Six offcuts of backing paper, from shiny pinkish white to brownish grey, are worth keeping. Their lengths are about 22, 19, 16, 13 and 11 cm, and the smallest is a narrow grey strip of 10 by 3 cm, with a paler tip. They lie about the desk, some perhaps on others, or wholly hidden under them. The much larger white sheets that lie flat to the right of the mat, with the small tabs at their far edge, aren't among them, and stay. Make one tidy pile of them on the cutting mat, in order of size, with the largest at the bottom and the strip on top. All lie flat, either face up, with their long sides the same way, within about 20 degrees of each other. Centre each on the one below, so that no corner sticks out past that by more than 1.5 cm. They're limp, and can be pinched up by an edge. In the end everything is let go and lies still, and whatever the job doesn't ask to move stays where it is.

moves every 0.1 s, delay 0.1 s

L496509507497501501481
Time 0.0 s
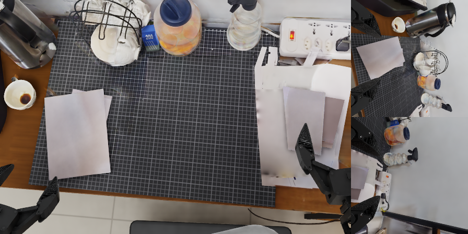C573 R559688308489524596599499512092e572665158 L413694284520559578597501474093e421656154

L492519514495502502481
L488529524490498503466e456521542
L484537529485492503474e457533562
L484535535484488503466
L484535537483484503476
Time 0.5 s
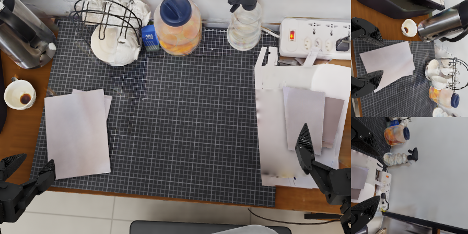C573 R559688308489524596599499512092e572665158 L406710292511574566599500483056e407665171

L489531538485484501479
L481536535484481501489e478507576
L480534529486481500494e489506561
L483531525489481499500e497506549
L490519517493488499500e500504529
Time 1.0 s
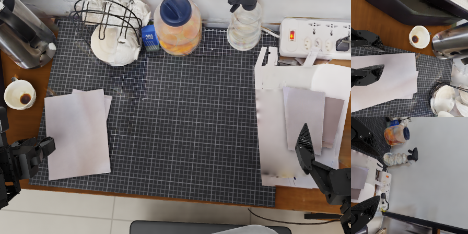C573 R559688308489524596599499512092e572665158 L399724305495586550600500509031e400675201

L499507506497497499500
hold
hold
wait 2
L500503500
L499505500
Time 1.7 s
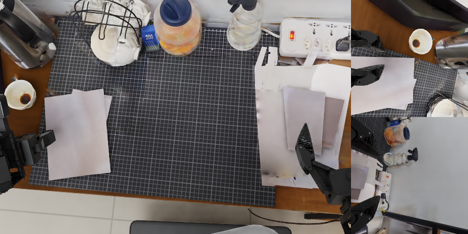C573 R559688308489524596599499512092e572665158 L398727308493588546599500516031e399676207

L500505499e484488492
L500505499500501500492e480485491
L498508497499501501492
L499507498499500501493
L500506499500500500493e486487495
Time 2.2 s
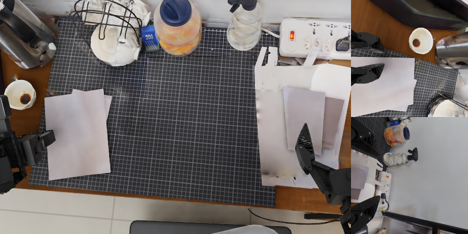C573 R559688308489524596599499512092e572665158 L397730308493588547599500515024e394672205

L499506499500500500495e483485494
L497508496
L500507498
L500506499
L500505499e493493498
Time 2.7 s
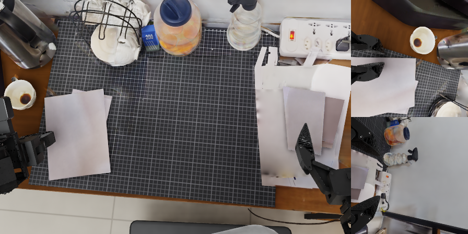C573 R559688308489524596599499512092e572665158 L397732309493588547599500515019e390668204

L500505498e492492498
L500505497
L500505498
L500504499
L500504499
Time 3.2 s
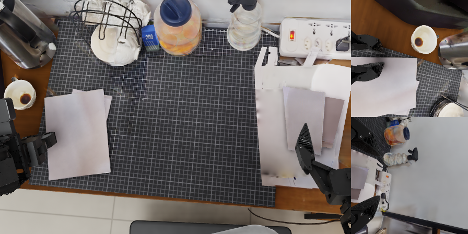C573 R559688308489524596599499512092e572665158 L397734308493588547599500515019e389667203

L500504499
L500504499
L500505499
L500505499
L500505498
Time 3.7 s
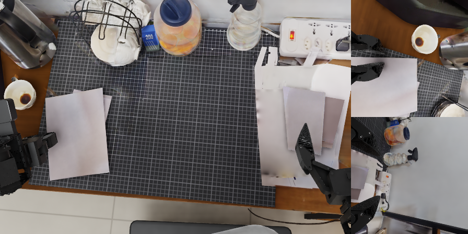C573 R559688308489524596599499512092e572665158 L397735309493588547599500515019e389667203

L500504498
L500500500
hold
hold
hold
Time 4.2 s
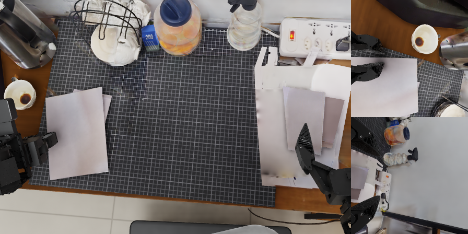C573 R559688308489524596599499512092e572665158 L397735309493588547599500516019e389667203

L500501500501500500481
L500501500501500500481
L500501499500500500489
L500500499500500500492
L500500499500500500492
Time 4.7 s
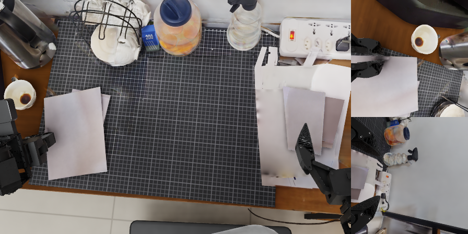C573 R559688308489524596599499512092e572665158 L397735309493588547599500516009e389667203

L500500500500500500492
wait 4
L503485500
L505471501
L508458507
L509455507
L514456508e485486513
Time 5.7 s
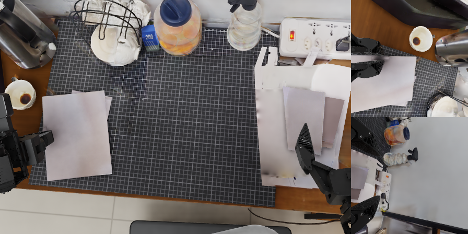C573 R559688308489524596599499512092e572665158 L400725308493589546599500516009e388666206

L517459507e481481513
L523464505
L528467506
L533472507
L536475507e483475525
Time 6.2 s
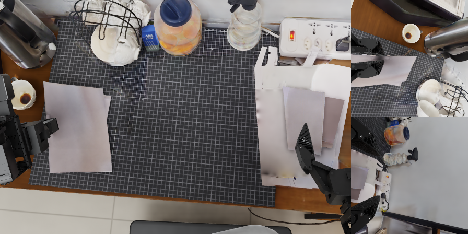C573 R559688308489524596599499512092e572665158 L411706311492588546599500516009e382660214

L545475507e484472532
L548474506
L560477506
L567478508e497454565
L569486505e506447573
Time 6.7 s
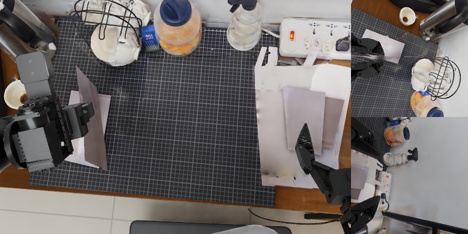C573 R559688308489524596599499512092e572665158 L436694315493588547599498517009e379649233

L573491505e522446581
L580496506e540443589
L586498507500501503492e558444591
L587501510500501505492e573447587
L583502511501501506492e583455574
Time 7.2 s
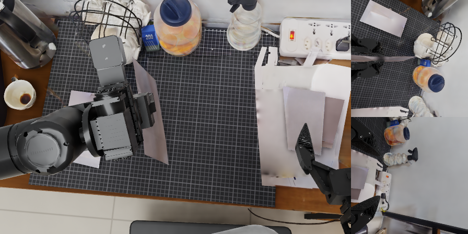C573 R559688308489524596599499512092e572665158 L470691318496589545599496517009e390633263

L574501511503502504492e579472549
L569502509
L569501508
L568501507
L558502506e560493507
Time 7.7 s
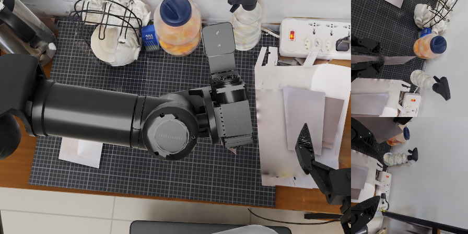C573 R559688308489524596599499512092e572665158 L508692323493588547599500515009e427623286

L548502505e551490502
L520504505
L497509502
L471511498
L457509494e464486501
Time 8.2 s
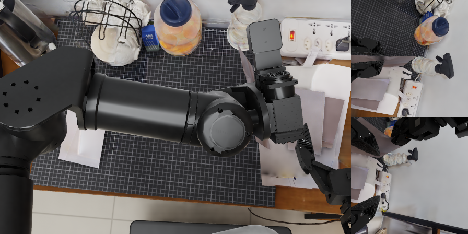C573 R559688308489524596599499512092e572665158 L521695325494588547599499515009e441622287

L452510494e460483499
L451509496
L452516495
L454520494
L457527494e469498492
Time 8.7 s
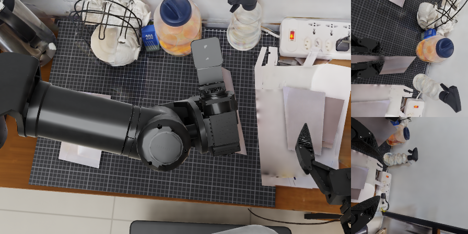C573 R559688308489524596599499512092e572665158 L498701322494588547599499514009e422619285

L460531493e474500492
L463535495
L469539496
L475545494
L479547496
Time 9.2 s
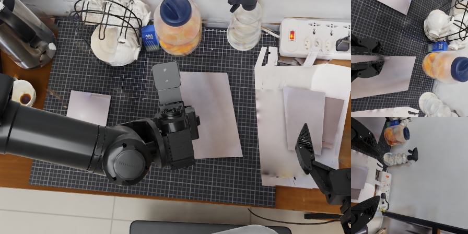C573 R559688308489524596599499512092e572665158 L482718319494588548599499514009e411623281

L485542497
L490536498
L496519500
L498507500e498508497
L500500502e497504498
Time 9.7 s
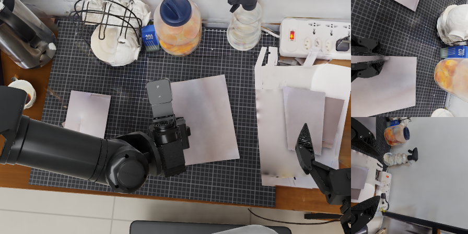C573 R559688308489524596599499512092e572665158 L477735317493588547599500514009e411631279

hold
L498499502
L498499502
L499499502
hold
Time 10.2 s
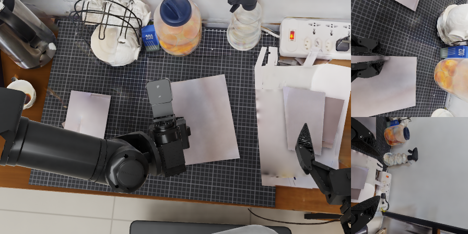C573 R559688308489524596599499512092e572665158 L477735318493588547599500515009e410632279

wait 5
L500500500499500500514
L500500500499500500514
L501500500500500500512
L500500499500500500505
hold
L500501498
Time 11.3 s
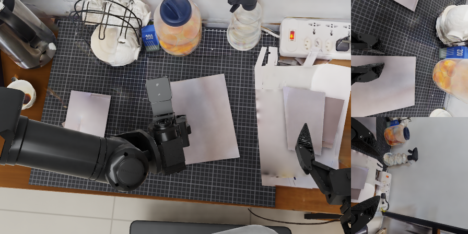C573 R559688308489524596599499512092e572665158 L477734318493588546599499516022e409631278

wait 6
L493489500
L487477501501501500500
L469471505505505500505
L455472505507508501505
L440487503508510501507
L437497504511512500500e438494445
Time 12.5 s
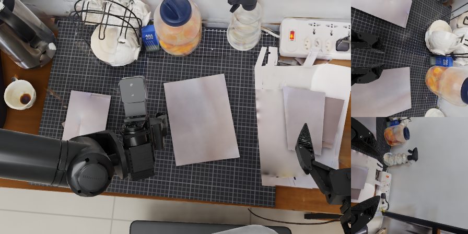C573 R559688308489524596599499512092e572665158 L464724319498585553600499505026e395623271

L435508500508509501500e446502441
L441513499506507500500
L455512502505504500500
L463511502502501501500
L482504503
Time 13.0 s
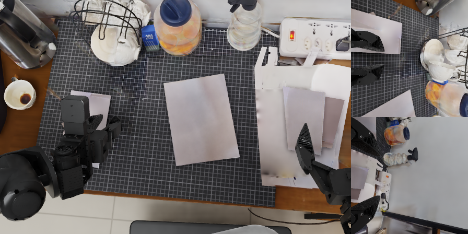C573 R559688308489524596599499512092e572665158 L438728318508577563599499489029e375622248

L492500503
L500498503
L500499503
L500499503
L499498503
L500499502
hold
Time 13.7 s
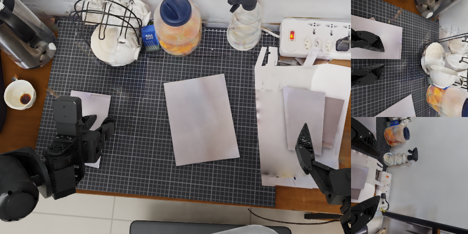C573 R559688308489524596599499512092e572665158 L435728319507577563599500489029e374621246

hold
hold
L501509501500500500492
L502518501500499500492
L502519499500500500491
L502516499500500500494
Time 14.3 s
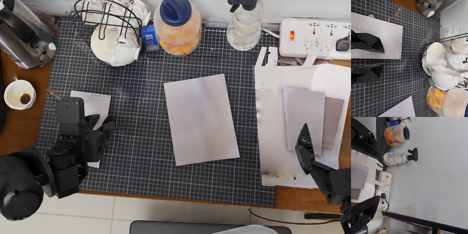C573 R559688308489524596599499512092e572665158 L435732320507576564599500489023e375623248

L501509499499500500479
L501504499499500500481
L500501500500500500488
L500501499500500500492
L500501499500500500492
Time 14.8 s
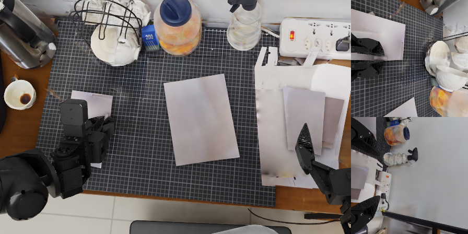C573 R559688308489524596599499512092e572665158 L436735320507576564599500489009e377624250

L500501499500500500492
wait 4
L497489500
L495477500
L493469503
L493468504
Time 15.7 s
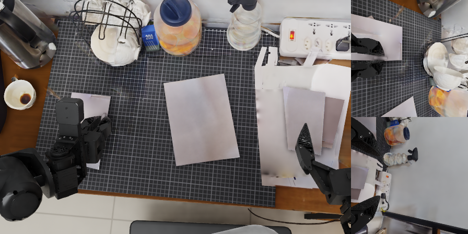C573 R559688308489524596599499512092e572665158 L434730319507577563599500489009e374622246

L490470504
L488470505
L484471506
L482473507
L479476507501498499492
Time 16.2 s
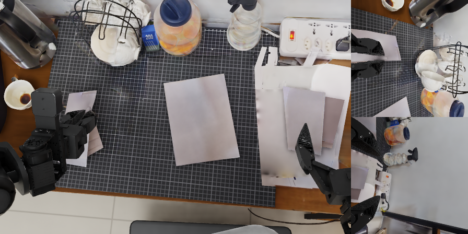C573 R559688308489524596599499512092e572665158 L428718319507577563599500488009e368618233

L477478507
L479476508502497500492
L480474509502496500492
L506477506501497499492
L530481505502496499492
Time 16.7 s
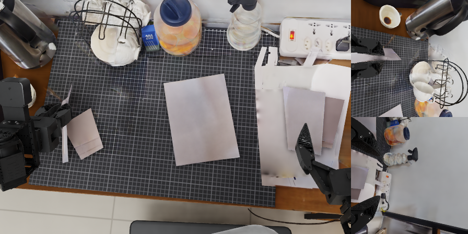C573 R559688308489524596599499512092e572665158 L418708321504578563600500493009e367619223

L548486501501497500492
L553492496500497500492
L555496496500497500492e518503550
L556500494499497499492e523511550
L558500496500497498492
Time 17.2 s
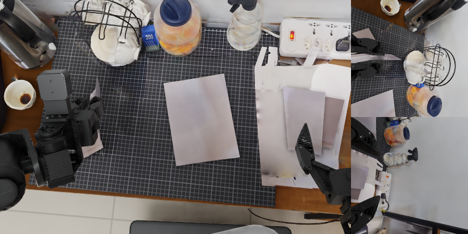C573 R559688308489524596599499512092e572665158 L439702322497576564600501503009e373617243

L557501496500497499492
L556505498499497499492
L554507501500497500492
L552509504500497500492e548526537
L552512505500497499492e548526530
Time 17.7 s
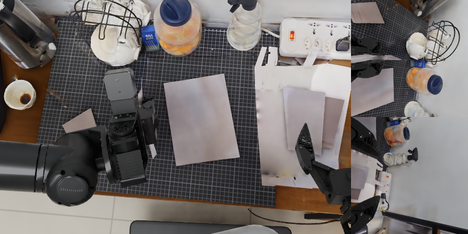C573 R559688308489524596599499512092e572665158 L465705322492577564599501511009e392624268

L551509507
L550507506
L548509507
L547514506
L542522505
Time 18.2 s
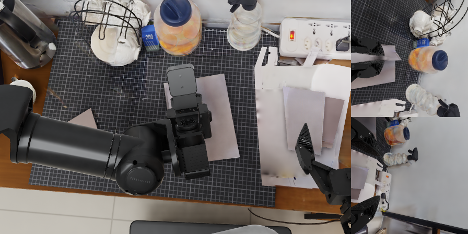C573 R559688308489524596599499512092e572665158 L490710326491577564599500514009e415634280

L539527505
L529536504
L521542503
L509540501
L504533500
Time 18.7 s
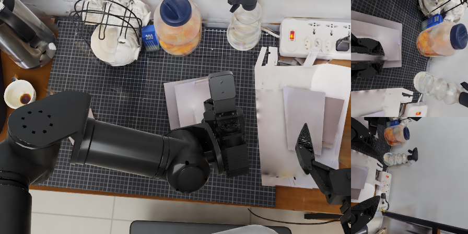C573 R559688308489524596599499512092e572665158 L506727328492577564599499513009e433644281

L501517501500499500514
L500505500500499500514
L501499502500499500511
L500499501500500500505
hold
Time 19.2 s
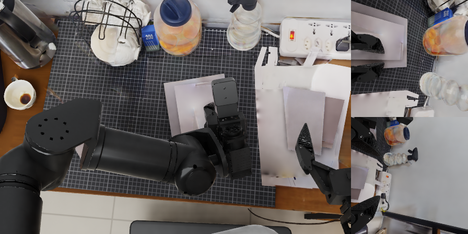C573 R559688308489524596599499512092e572665158 L506734328491577563599500514021e436648279

hold
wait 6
R498508502498500500488 L495487500
R496515504496501500488 L490474499
R495518506496501499478e519505512 L475466498501498500500
R495517506496501499484e523504513 L462466494500496500500
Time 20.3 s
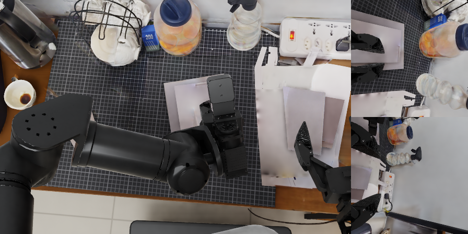C573 R559692308490528595599499511081e572667160 L503727328491577563599500514022e431645280

R492524507492500499479 L447480492500495500505
R490529509489501500485 L440491491500495499505
R490528512489502500479 L433501487499494500505
R491528512489503500485e503519531 L434501488500493500500
R491526512490502501483e504517532 L434503488499493501500
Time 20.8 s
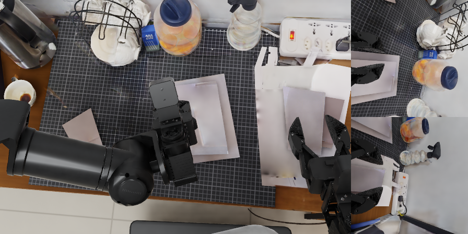C573 R555708312494545589600499507052e576674170 L475719323486576563597499523027e407638275

R491526511490501500489 L434504488499494501500
R492526511490502500485 L435507489500494500500e452495462
R490526512490502501489 L435511487499494500500e455497458
R492520510494502501493e499509524 L440517487498494501500
R494513508498501501500e507503515 L446518489499495501500
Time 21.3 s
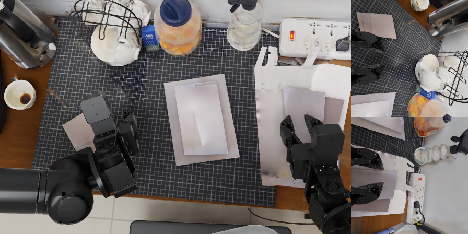C573 R551722316497561579600500503031e573681185 L443722317480576561595499532027e385635258

R496515505497500500500 L459519490499497501500
R496515505497500500500 L467518492
R497508504 L484511496
R499503501 L493505497
L499502499
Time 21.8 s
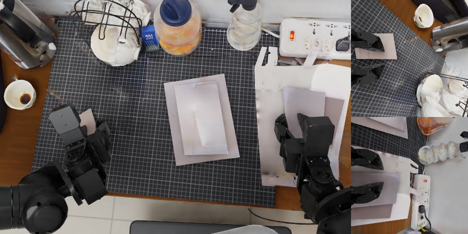C573 R550728318497564576600501503029e574683189 L428729314477577560593500536027e378633249

L499502499
L499502499
L499502499
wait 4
R499502501
R498505501
R498505501
R498505501500500500492e509498503
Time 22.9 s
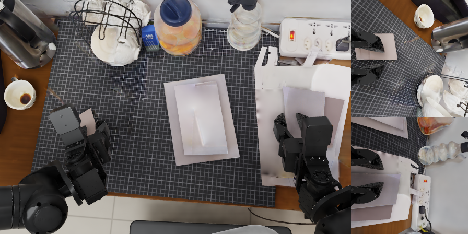C573 R549730318497564577600501503029e574683190 L428729314477577560593500536027e378633249

R498506501500500500492e511498504
R499506500499499500494
R498505500500500500494
R499505501500500500495
R499506500e507499503
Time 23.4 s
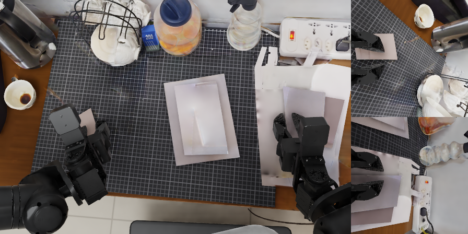C573 R548732319497564577600501503020e576682191 L428729314477577560593500536027e378633249

R499505500e509498503
R500504500
R500505499
R501504500
R501504500
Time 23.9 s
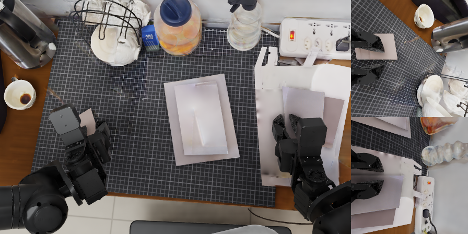C573 R548734319497564576600501503018e578682191 L428729314477577560593500536027e378633249

R501503500
R500503500
R500503500e507498502
R500504499e508498502
R501505499
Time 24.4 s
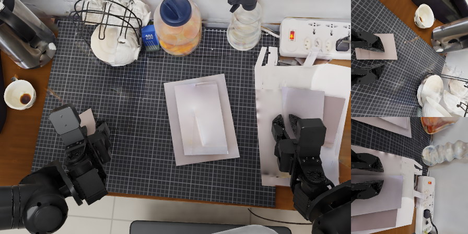C573 R548735319497564577600502503018e579682192 L428729314477577560593500536027e378633249

R500500500
R500500500500500500500
hold
R500502499
R500502498500500500482
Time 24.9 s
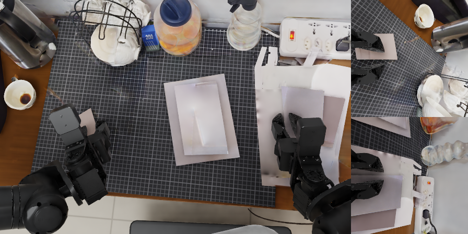C573 R548735320497564577600502503018e580682192 L428729314477577560593500536027e378633249

R501501499500500500482
R501501499499500500489
R500501499500500500492
R500500500500500500492
R500501499500500500492
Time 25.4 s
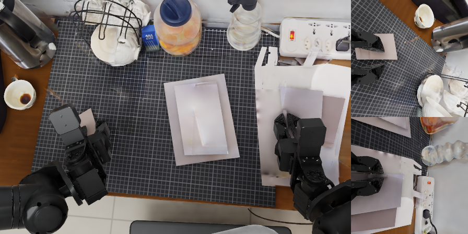C573 R548735319497564577600502503008e580681192 L428729314477577560593500536027e378633249

hold
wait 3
R502485500
R504470500
R512453504
R519446504
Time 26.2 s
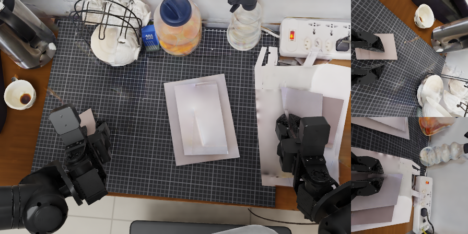C573 R549729318496565576600502503008e581681193 L428729314477577560593500536027e378633249

R524450507502500499492
R525458507502499499492
R506465509502498500492
R487469511502497500492
R461474516502494501492
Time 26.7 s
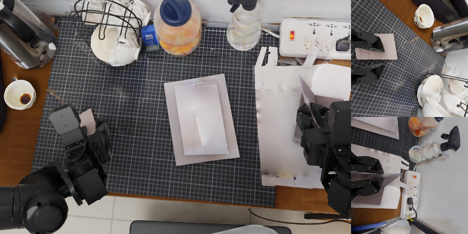C573 R555711319494566575600501507008e582682199 L428729314477577560593500536027e378633249

R446477520502492500492e488507542
R439486522502490501492e494503543
R442494523501490500492
R445502511501491499492
R444504502501492500492e497499518
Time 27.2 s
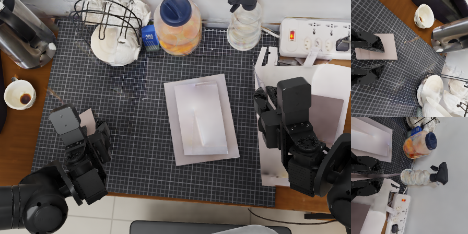C573 R528705327484565574598501521008e575685216 L428729314477577560593500536027e378633249

R450509493500493500492e500498511
R456509490500494500492
R457508488500496500492
R456505489
R457508489e486502505
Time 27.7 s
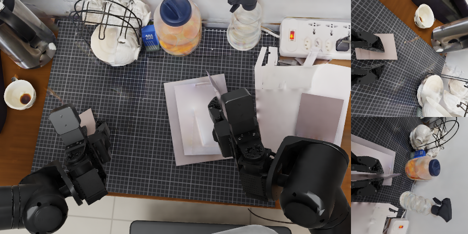C573 R505710323477565572596501530008e571685220 L428729314477577560593500536027e378633249

R458513490e490501505
R463521490
R466524491
R479531493
R490537495e509499500
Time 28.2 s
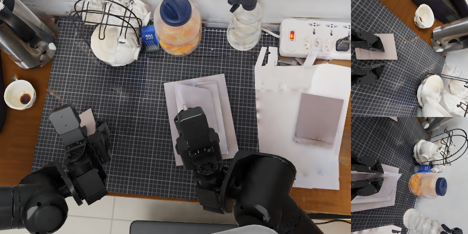C573 R487719318476564573595501530008e565686220 L428729314477577560593500536027e378633249

R501536498e513498502
R503531500
R501515502501500499514
R500504501500500499514
R499498501500500500511
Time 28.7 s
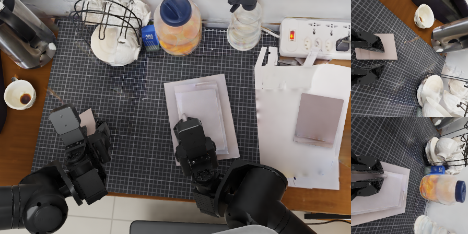C573 R486734317477565572595501530013e568686220 L428729314477577560593500536027e378633249

R499497502
R500496503
R500496503
R500497502
hold
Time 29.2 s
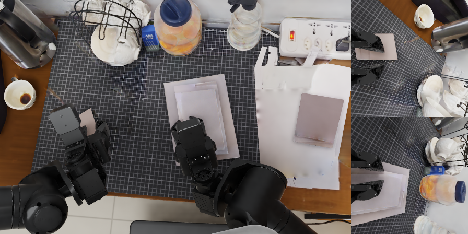C573 R486733317477565572595500530021e568686220 L428729314477577560593500536027e378633249

hold
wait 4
R506488500
R512475500500501500500
R531468503501506501500
R545470502501509501500
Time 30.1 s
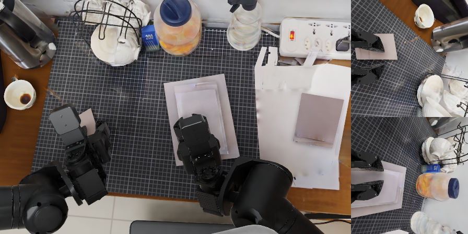C573 R490726317478565573596501529021e570685219 L428729314477577560593500536027e378633249

R560484501500512500506
R565495501500514500506
R569503499500516499506
R568504499499517499500
R567508498499517500500
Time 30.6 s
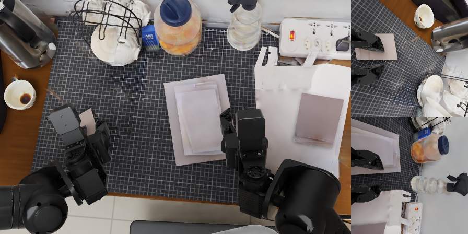C573 R521720319496564577600501505027e580684210 L428729314477577560593500536027e378633249

R567509500500516500500
R562516498499513499500
R557519498499511500500
R543520497499507500500
R531518497499504499500
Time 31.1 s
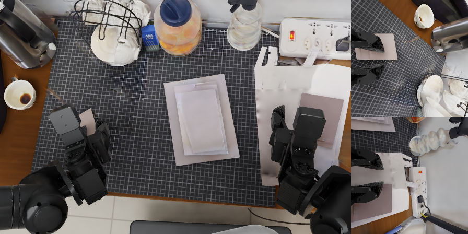C573 R551725321514564576598502481028e586681201 L428729314477577560593500536027e378633249

R516511498
R506505498
R501502499
R501502499
R501502499
R501502499
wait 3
R499509500500500500492
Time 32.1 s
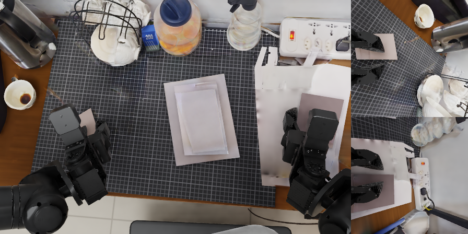C573 R557728320516565575598501478028e588679199 L428729314477577560593500536027e378633249

R497518500500500500492
R495520498499500500491
R495516498499499500495
R497508499500499500479
R499502500500500500481
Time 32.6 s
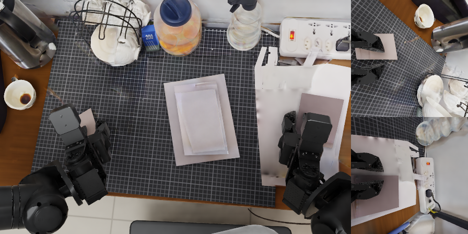C573 R556735320516564575598501479015e587680198 L428729314477577560593500536027e378633249

R499501499500500500489
R499501499500500500492
R499501499499500501492
R499501500499500501492
hold
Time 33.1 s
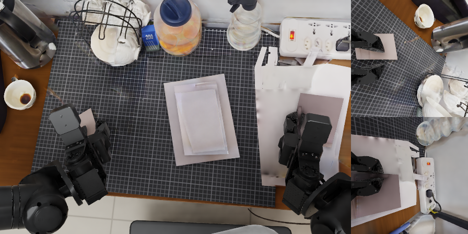C573 R556735320516564575598501479008e587680198 L428729314477577560593500536027e378633249

hold
hold
hold
R501485499
R503469499
R511454500
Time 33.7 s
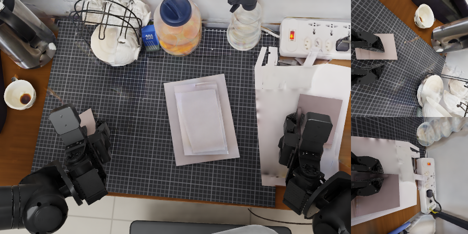C573 R556732319515566574598501479008e588679199 L428729314477577560593500536027e378633249

R517449499
R523455498502499499492
R525462497
R513470498501498499492
R498473501501497500492
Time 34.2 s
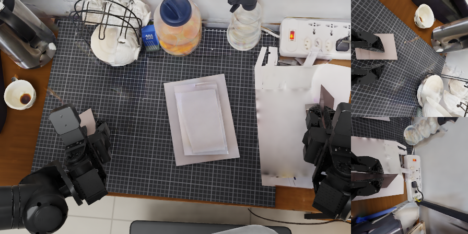C573 R564712318514565574598501481008e595676199 L428729314477577560593500536027e378633249

R474476506501494500492
R458476510502491500492
R440482514502488501492e478515534
R436487518501487500492e473515538
R433494517501486501492
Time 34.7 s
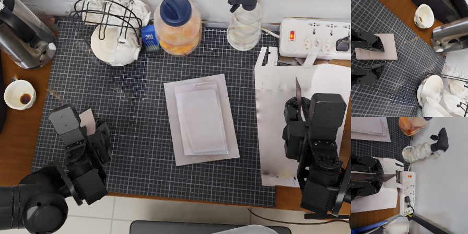C573 R546704320504565576600500495008e590679209 L428729314477577560593500536027e378633249

R435498516502487501492
R440505506501489500492
R444508498500490500492
R450509494500492500492
R454507493500494500492
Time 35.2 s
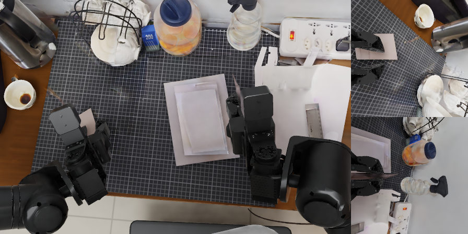C573 R515706323488565575599501515008e578683222 L428729314477577560593500536027e378633249

R455507493500496500492
R456508493
R457513492
R458517492
R465522493e490500506
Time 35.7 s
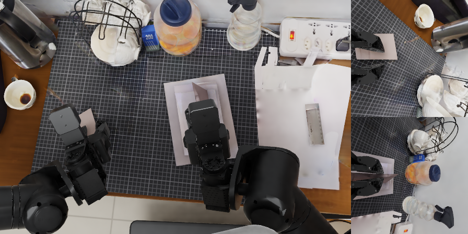C573 R494711320485565575598500519008e566685224 L428729314477577560593500536027e378633249

R471525494e496499507
R486531498
R494534498
R502534499
R503534498
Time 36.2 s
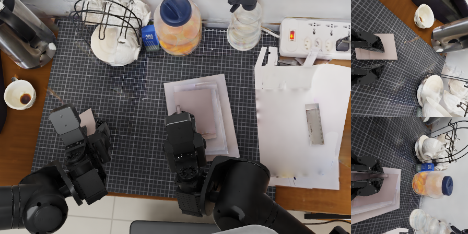C573 R484725318484564575598501520008e564686225 L428729314477577560593500536027e378633249

R503520498e507499502
R502507498e506498503
R500498502
R500498501
hold
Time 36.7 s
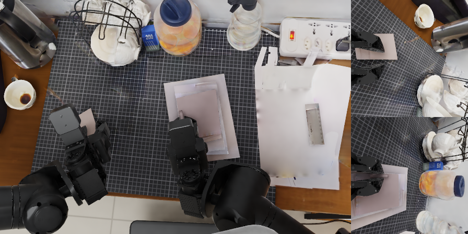C573 R485732318485565575598500520008e566685224 L428729314477577560593500536027e378633249

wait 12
R501500501
R502500502
R501500502500500501514
R500499502500500501514
R501500501500500500511
hold
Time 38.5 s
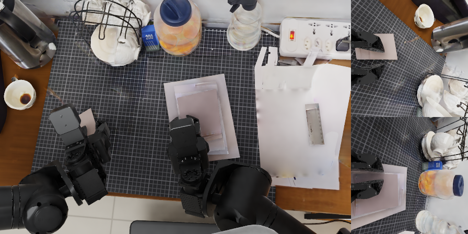C573 R485732318484565575598501520019e566685225 L428729314477577560593500536027e378633249

hold
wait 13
R507486500 L500502500
R515473499500501500500 L500505500
R536468501503505501500 L500507500
R552472498504507501500 L500508500
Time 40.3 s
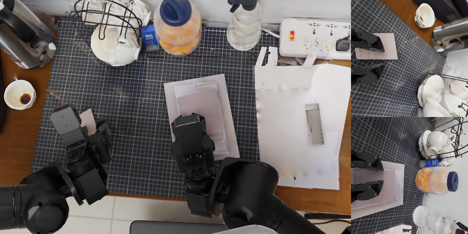C573 R490725318485564575598501518021e570684224 L428730314477577560593500536027e378634249

R565488495504509500506 L500508500
R568496495505510501506 L500507500
R571504492504510499506 L499506500
R571504492504511499500 L500505500
R571506493505511499500 L500505500
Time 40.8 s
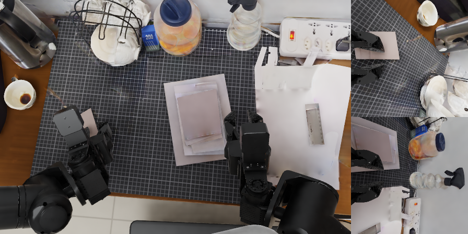C573 R524720318498557582600501502027e590679211 L428733314477577560593500536027e379635250

R571510492504511499500e524482463 L500504500
R566517491503509499500e517484466 L499504500
R562522492502508499500 L499504500
R548523493501505498500 L500503499500500500473
R534519494500503498500 L500501499500499500473
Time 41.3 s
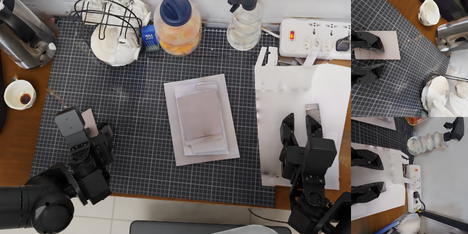C573 R556725316511550586599502486028e602670197 L428735314477577560593500536023e380636250

R516512495 L500501500500500500482
R505505498 L499500500500500500492
L499500500500500500493
L499500500500500500492
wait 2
L498488499
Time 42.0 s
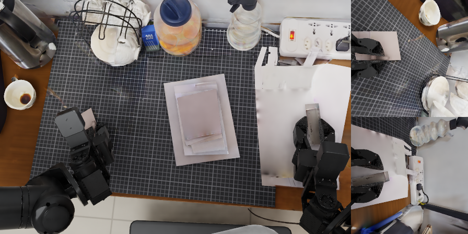C573 R563729315514551585599500484028e604668195 L428735314477577560593500536009e380636250

L497477499
L497470501
L498468501
L501468501
L505468502
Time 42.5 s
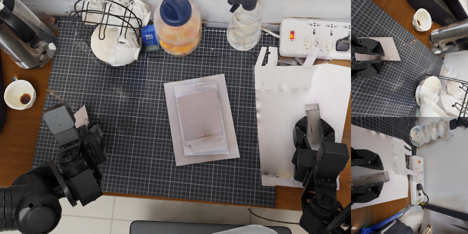C573 R563729315514551585599500484028e604668195 L426724313476577559593501536009e376631246

L512470503501502499492
L518472505501503499492e498496498
L533474507501506500492
L546475509501508499492
L560481511501512499492
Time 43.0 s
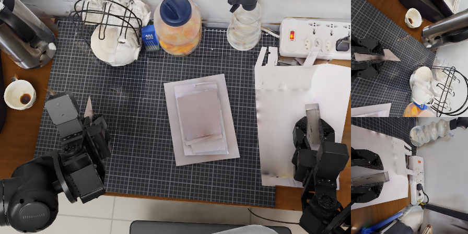C573 R563729315514551585599500484028e604668195 L435711314480577560595501531009e376628248

L565486515501514499492
L566496514501514499492
L565501513501513500492e536517532
L559507506500511500492e535520526
L553509503500508499492
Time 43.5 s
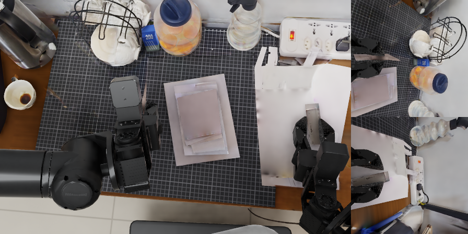C573 R563729315514550585599500484028e604668195 L467708321494577564600500508009e391633265

L545510500500506500492
L541508500500504500492
L539508499
L539508500
L538514499
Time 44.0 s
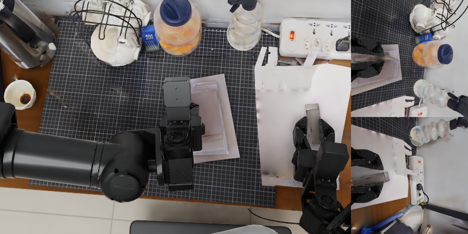C573 R563729315514551585599500484028e604668195 L489713321499577564600500500009e407640274

L536518499
L527526499
L519532499
L508535498
L502533498
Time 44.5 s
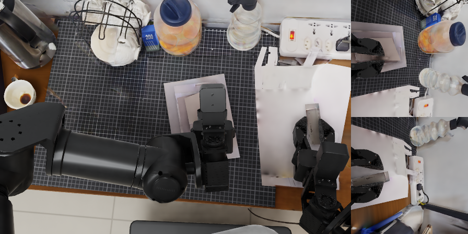C573 R563729315514551585599500484028e604668195 L503724322500577564600500500009e422648277

L499519499500500500514
L499507499500500500514
L501500500500500500512
L501500500500500500505
hold
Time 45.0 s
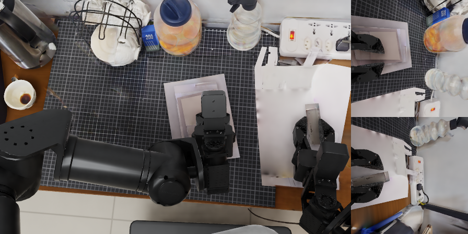C573 R563729315514551585599500484028e604669195 L503731321500577564600500500021e423651275

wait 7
R500503500 L495486499
R500507500 L491473499
R500509499 L476462498502498499505
R500508500 L462459495503497499505
R500507501 L447475490502497500505
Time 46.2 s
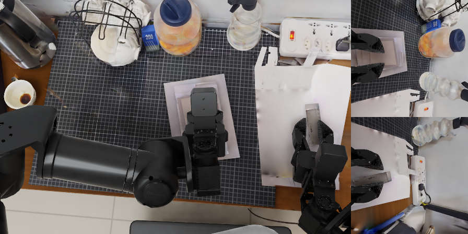C573 R563732315514551585599500484028e603669195 L496720320499576565600500502024e415646275

R500506501 L439489488503496500500
R501504501 L432499485502495501500
R500504501 L432502484502496500500e443494457
R500504501 L436502485502496500500e447493453
R500503501 L439503485501496501500
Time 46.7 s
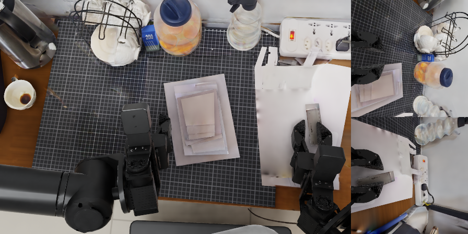C573 R563735315514551585599500484028e602670195 L465715314495571570600499508027e390640261

R500501502501500500471 L455500490
R500500502501500500471 L465501491
R500500501500500500481 L483500495
R500501500499500500492 L494499498
R500500500500500500492
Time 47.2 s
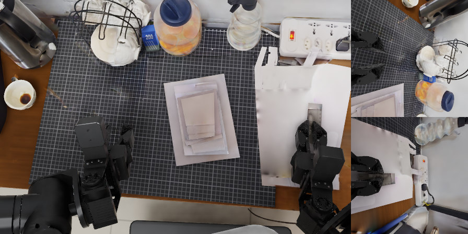C573 R563735315514550585599500484008e601671195 L447716310492571570599500511027e377635246

R500500500500500500492
hold
R495489501
R490478502
R481470506501498501492
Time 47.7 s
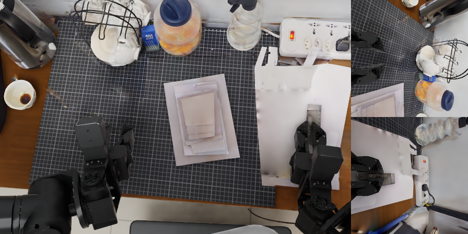C573 R561734315514551585599500484008e601671195 L448715310492571570599500511027e377635246

R476471508501497501492
R466473510502494501492
R457476511502492501492
R453481513501491501492
R452484515501490501492
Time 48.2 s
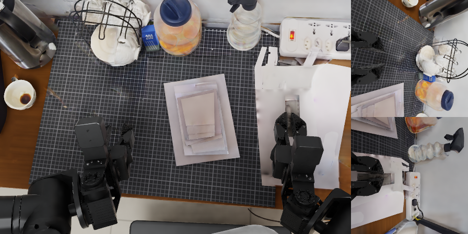C573 R545723318506551586600500493008e599673201 L448715310492571570599500511027e377635246

R452489517501489501492
R452493518501489500492e479514520
R453498514501490500492e476514517
R451501509501491501492
R455505502501492500492
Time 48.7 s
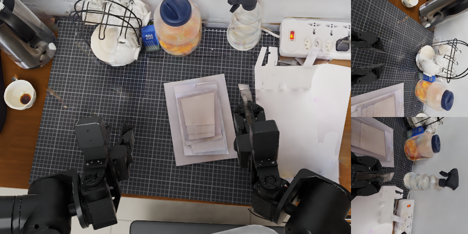C573 R520720324489551585599500513008e590679210 L448715310492571570599500511027e377635246

R458506498501493500492
R464506495500496501492
R468504495
R470506496
R470509496
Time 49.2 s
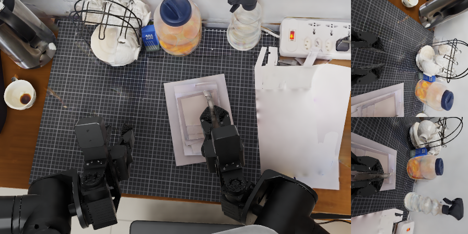C573 R501724322482551584598501520008e580683214 L448715310492571570599500511027e377635246

R478515497
R485520498
R494513500500500499514
R497504500500500499514
R500498502501500500511
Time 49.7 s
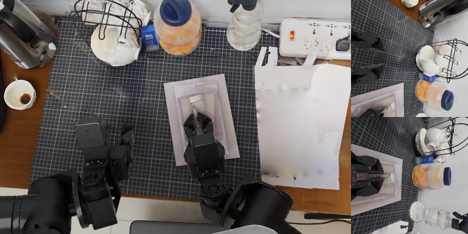C573 R493731320482551584598501521013e573685214 L448715310492571570599500511027e377635246

R500498501
R500498501
R500498501
R500498501
hold
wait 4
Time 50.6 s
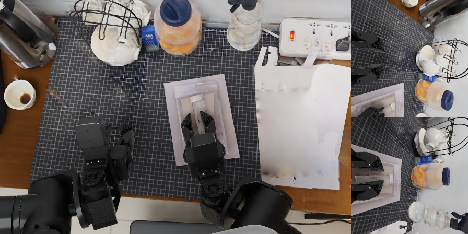C573 R493730320482550584598501521021e574685214 L448715310492571570599500511027e377635246

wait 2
R504487499
R508475497
R522465493501500501505
R534464488500500501505
R549477482500501500506
R556488479
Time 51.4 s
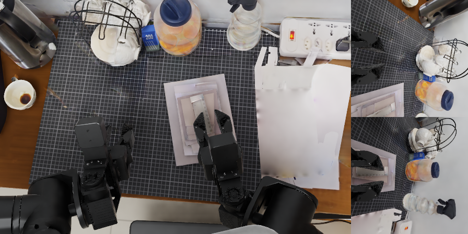C573 R504716317482550585598501521025e584681211 L448715310492571570599500511027e377635246

R555501477
R551502479
R539503483e529475475
R530504487e519480480
R515502493
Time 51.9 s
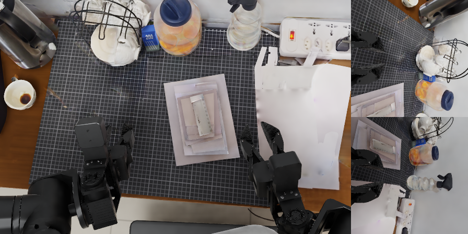C573 R528715308482549585598501521028e604669200 L448715310492571570599500511027e377635246

R505503497
R499501498
hold
hold
R500502499
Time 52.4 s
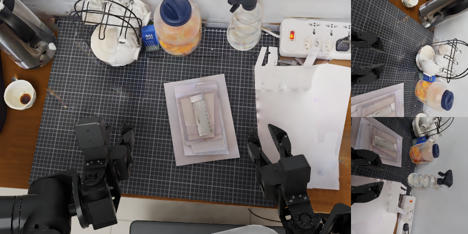C573 R530715307482550585598500520028e607666197 L448715310492571570599500511027e377635246

hold
hold
hold
hold
hold
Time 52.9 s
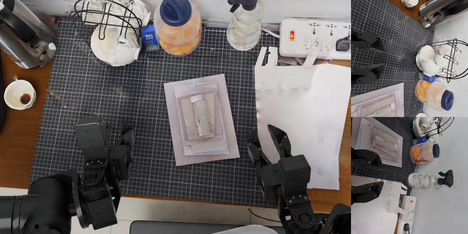C573 R530715307482550585598501520028e606666197 L448715310493571570599500511027e377635246

hold
hold
hold
hold
hold
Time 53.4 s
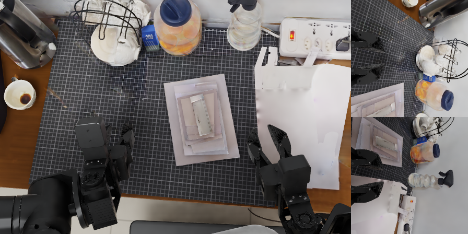C573 R530715307482550585598501520028e606666197 L448715310493571570599500511027e377635246

done
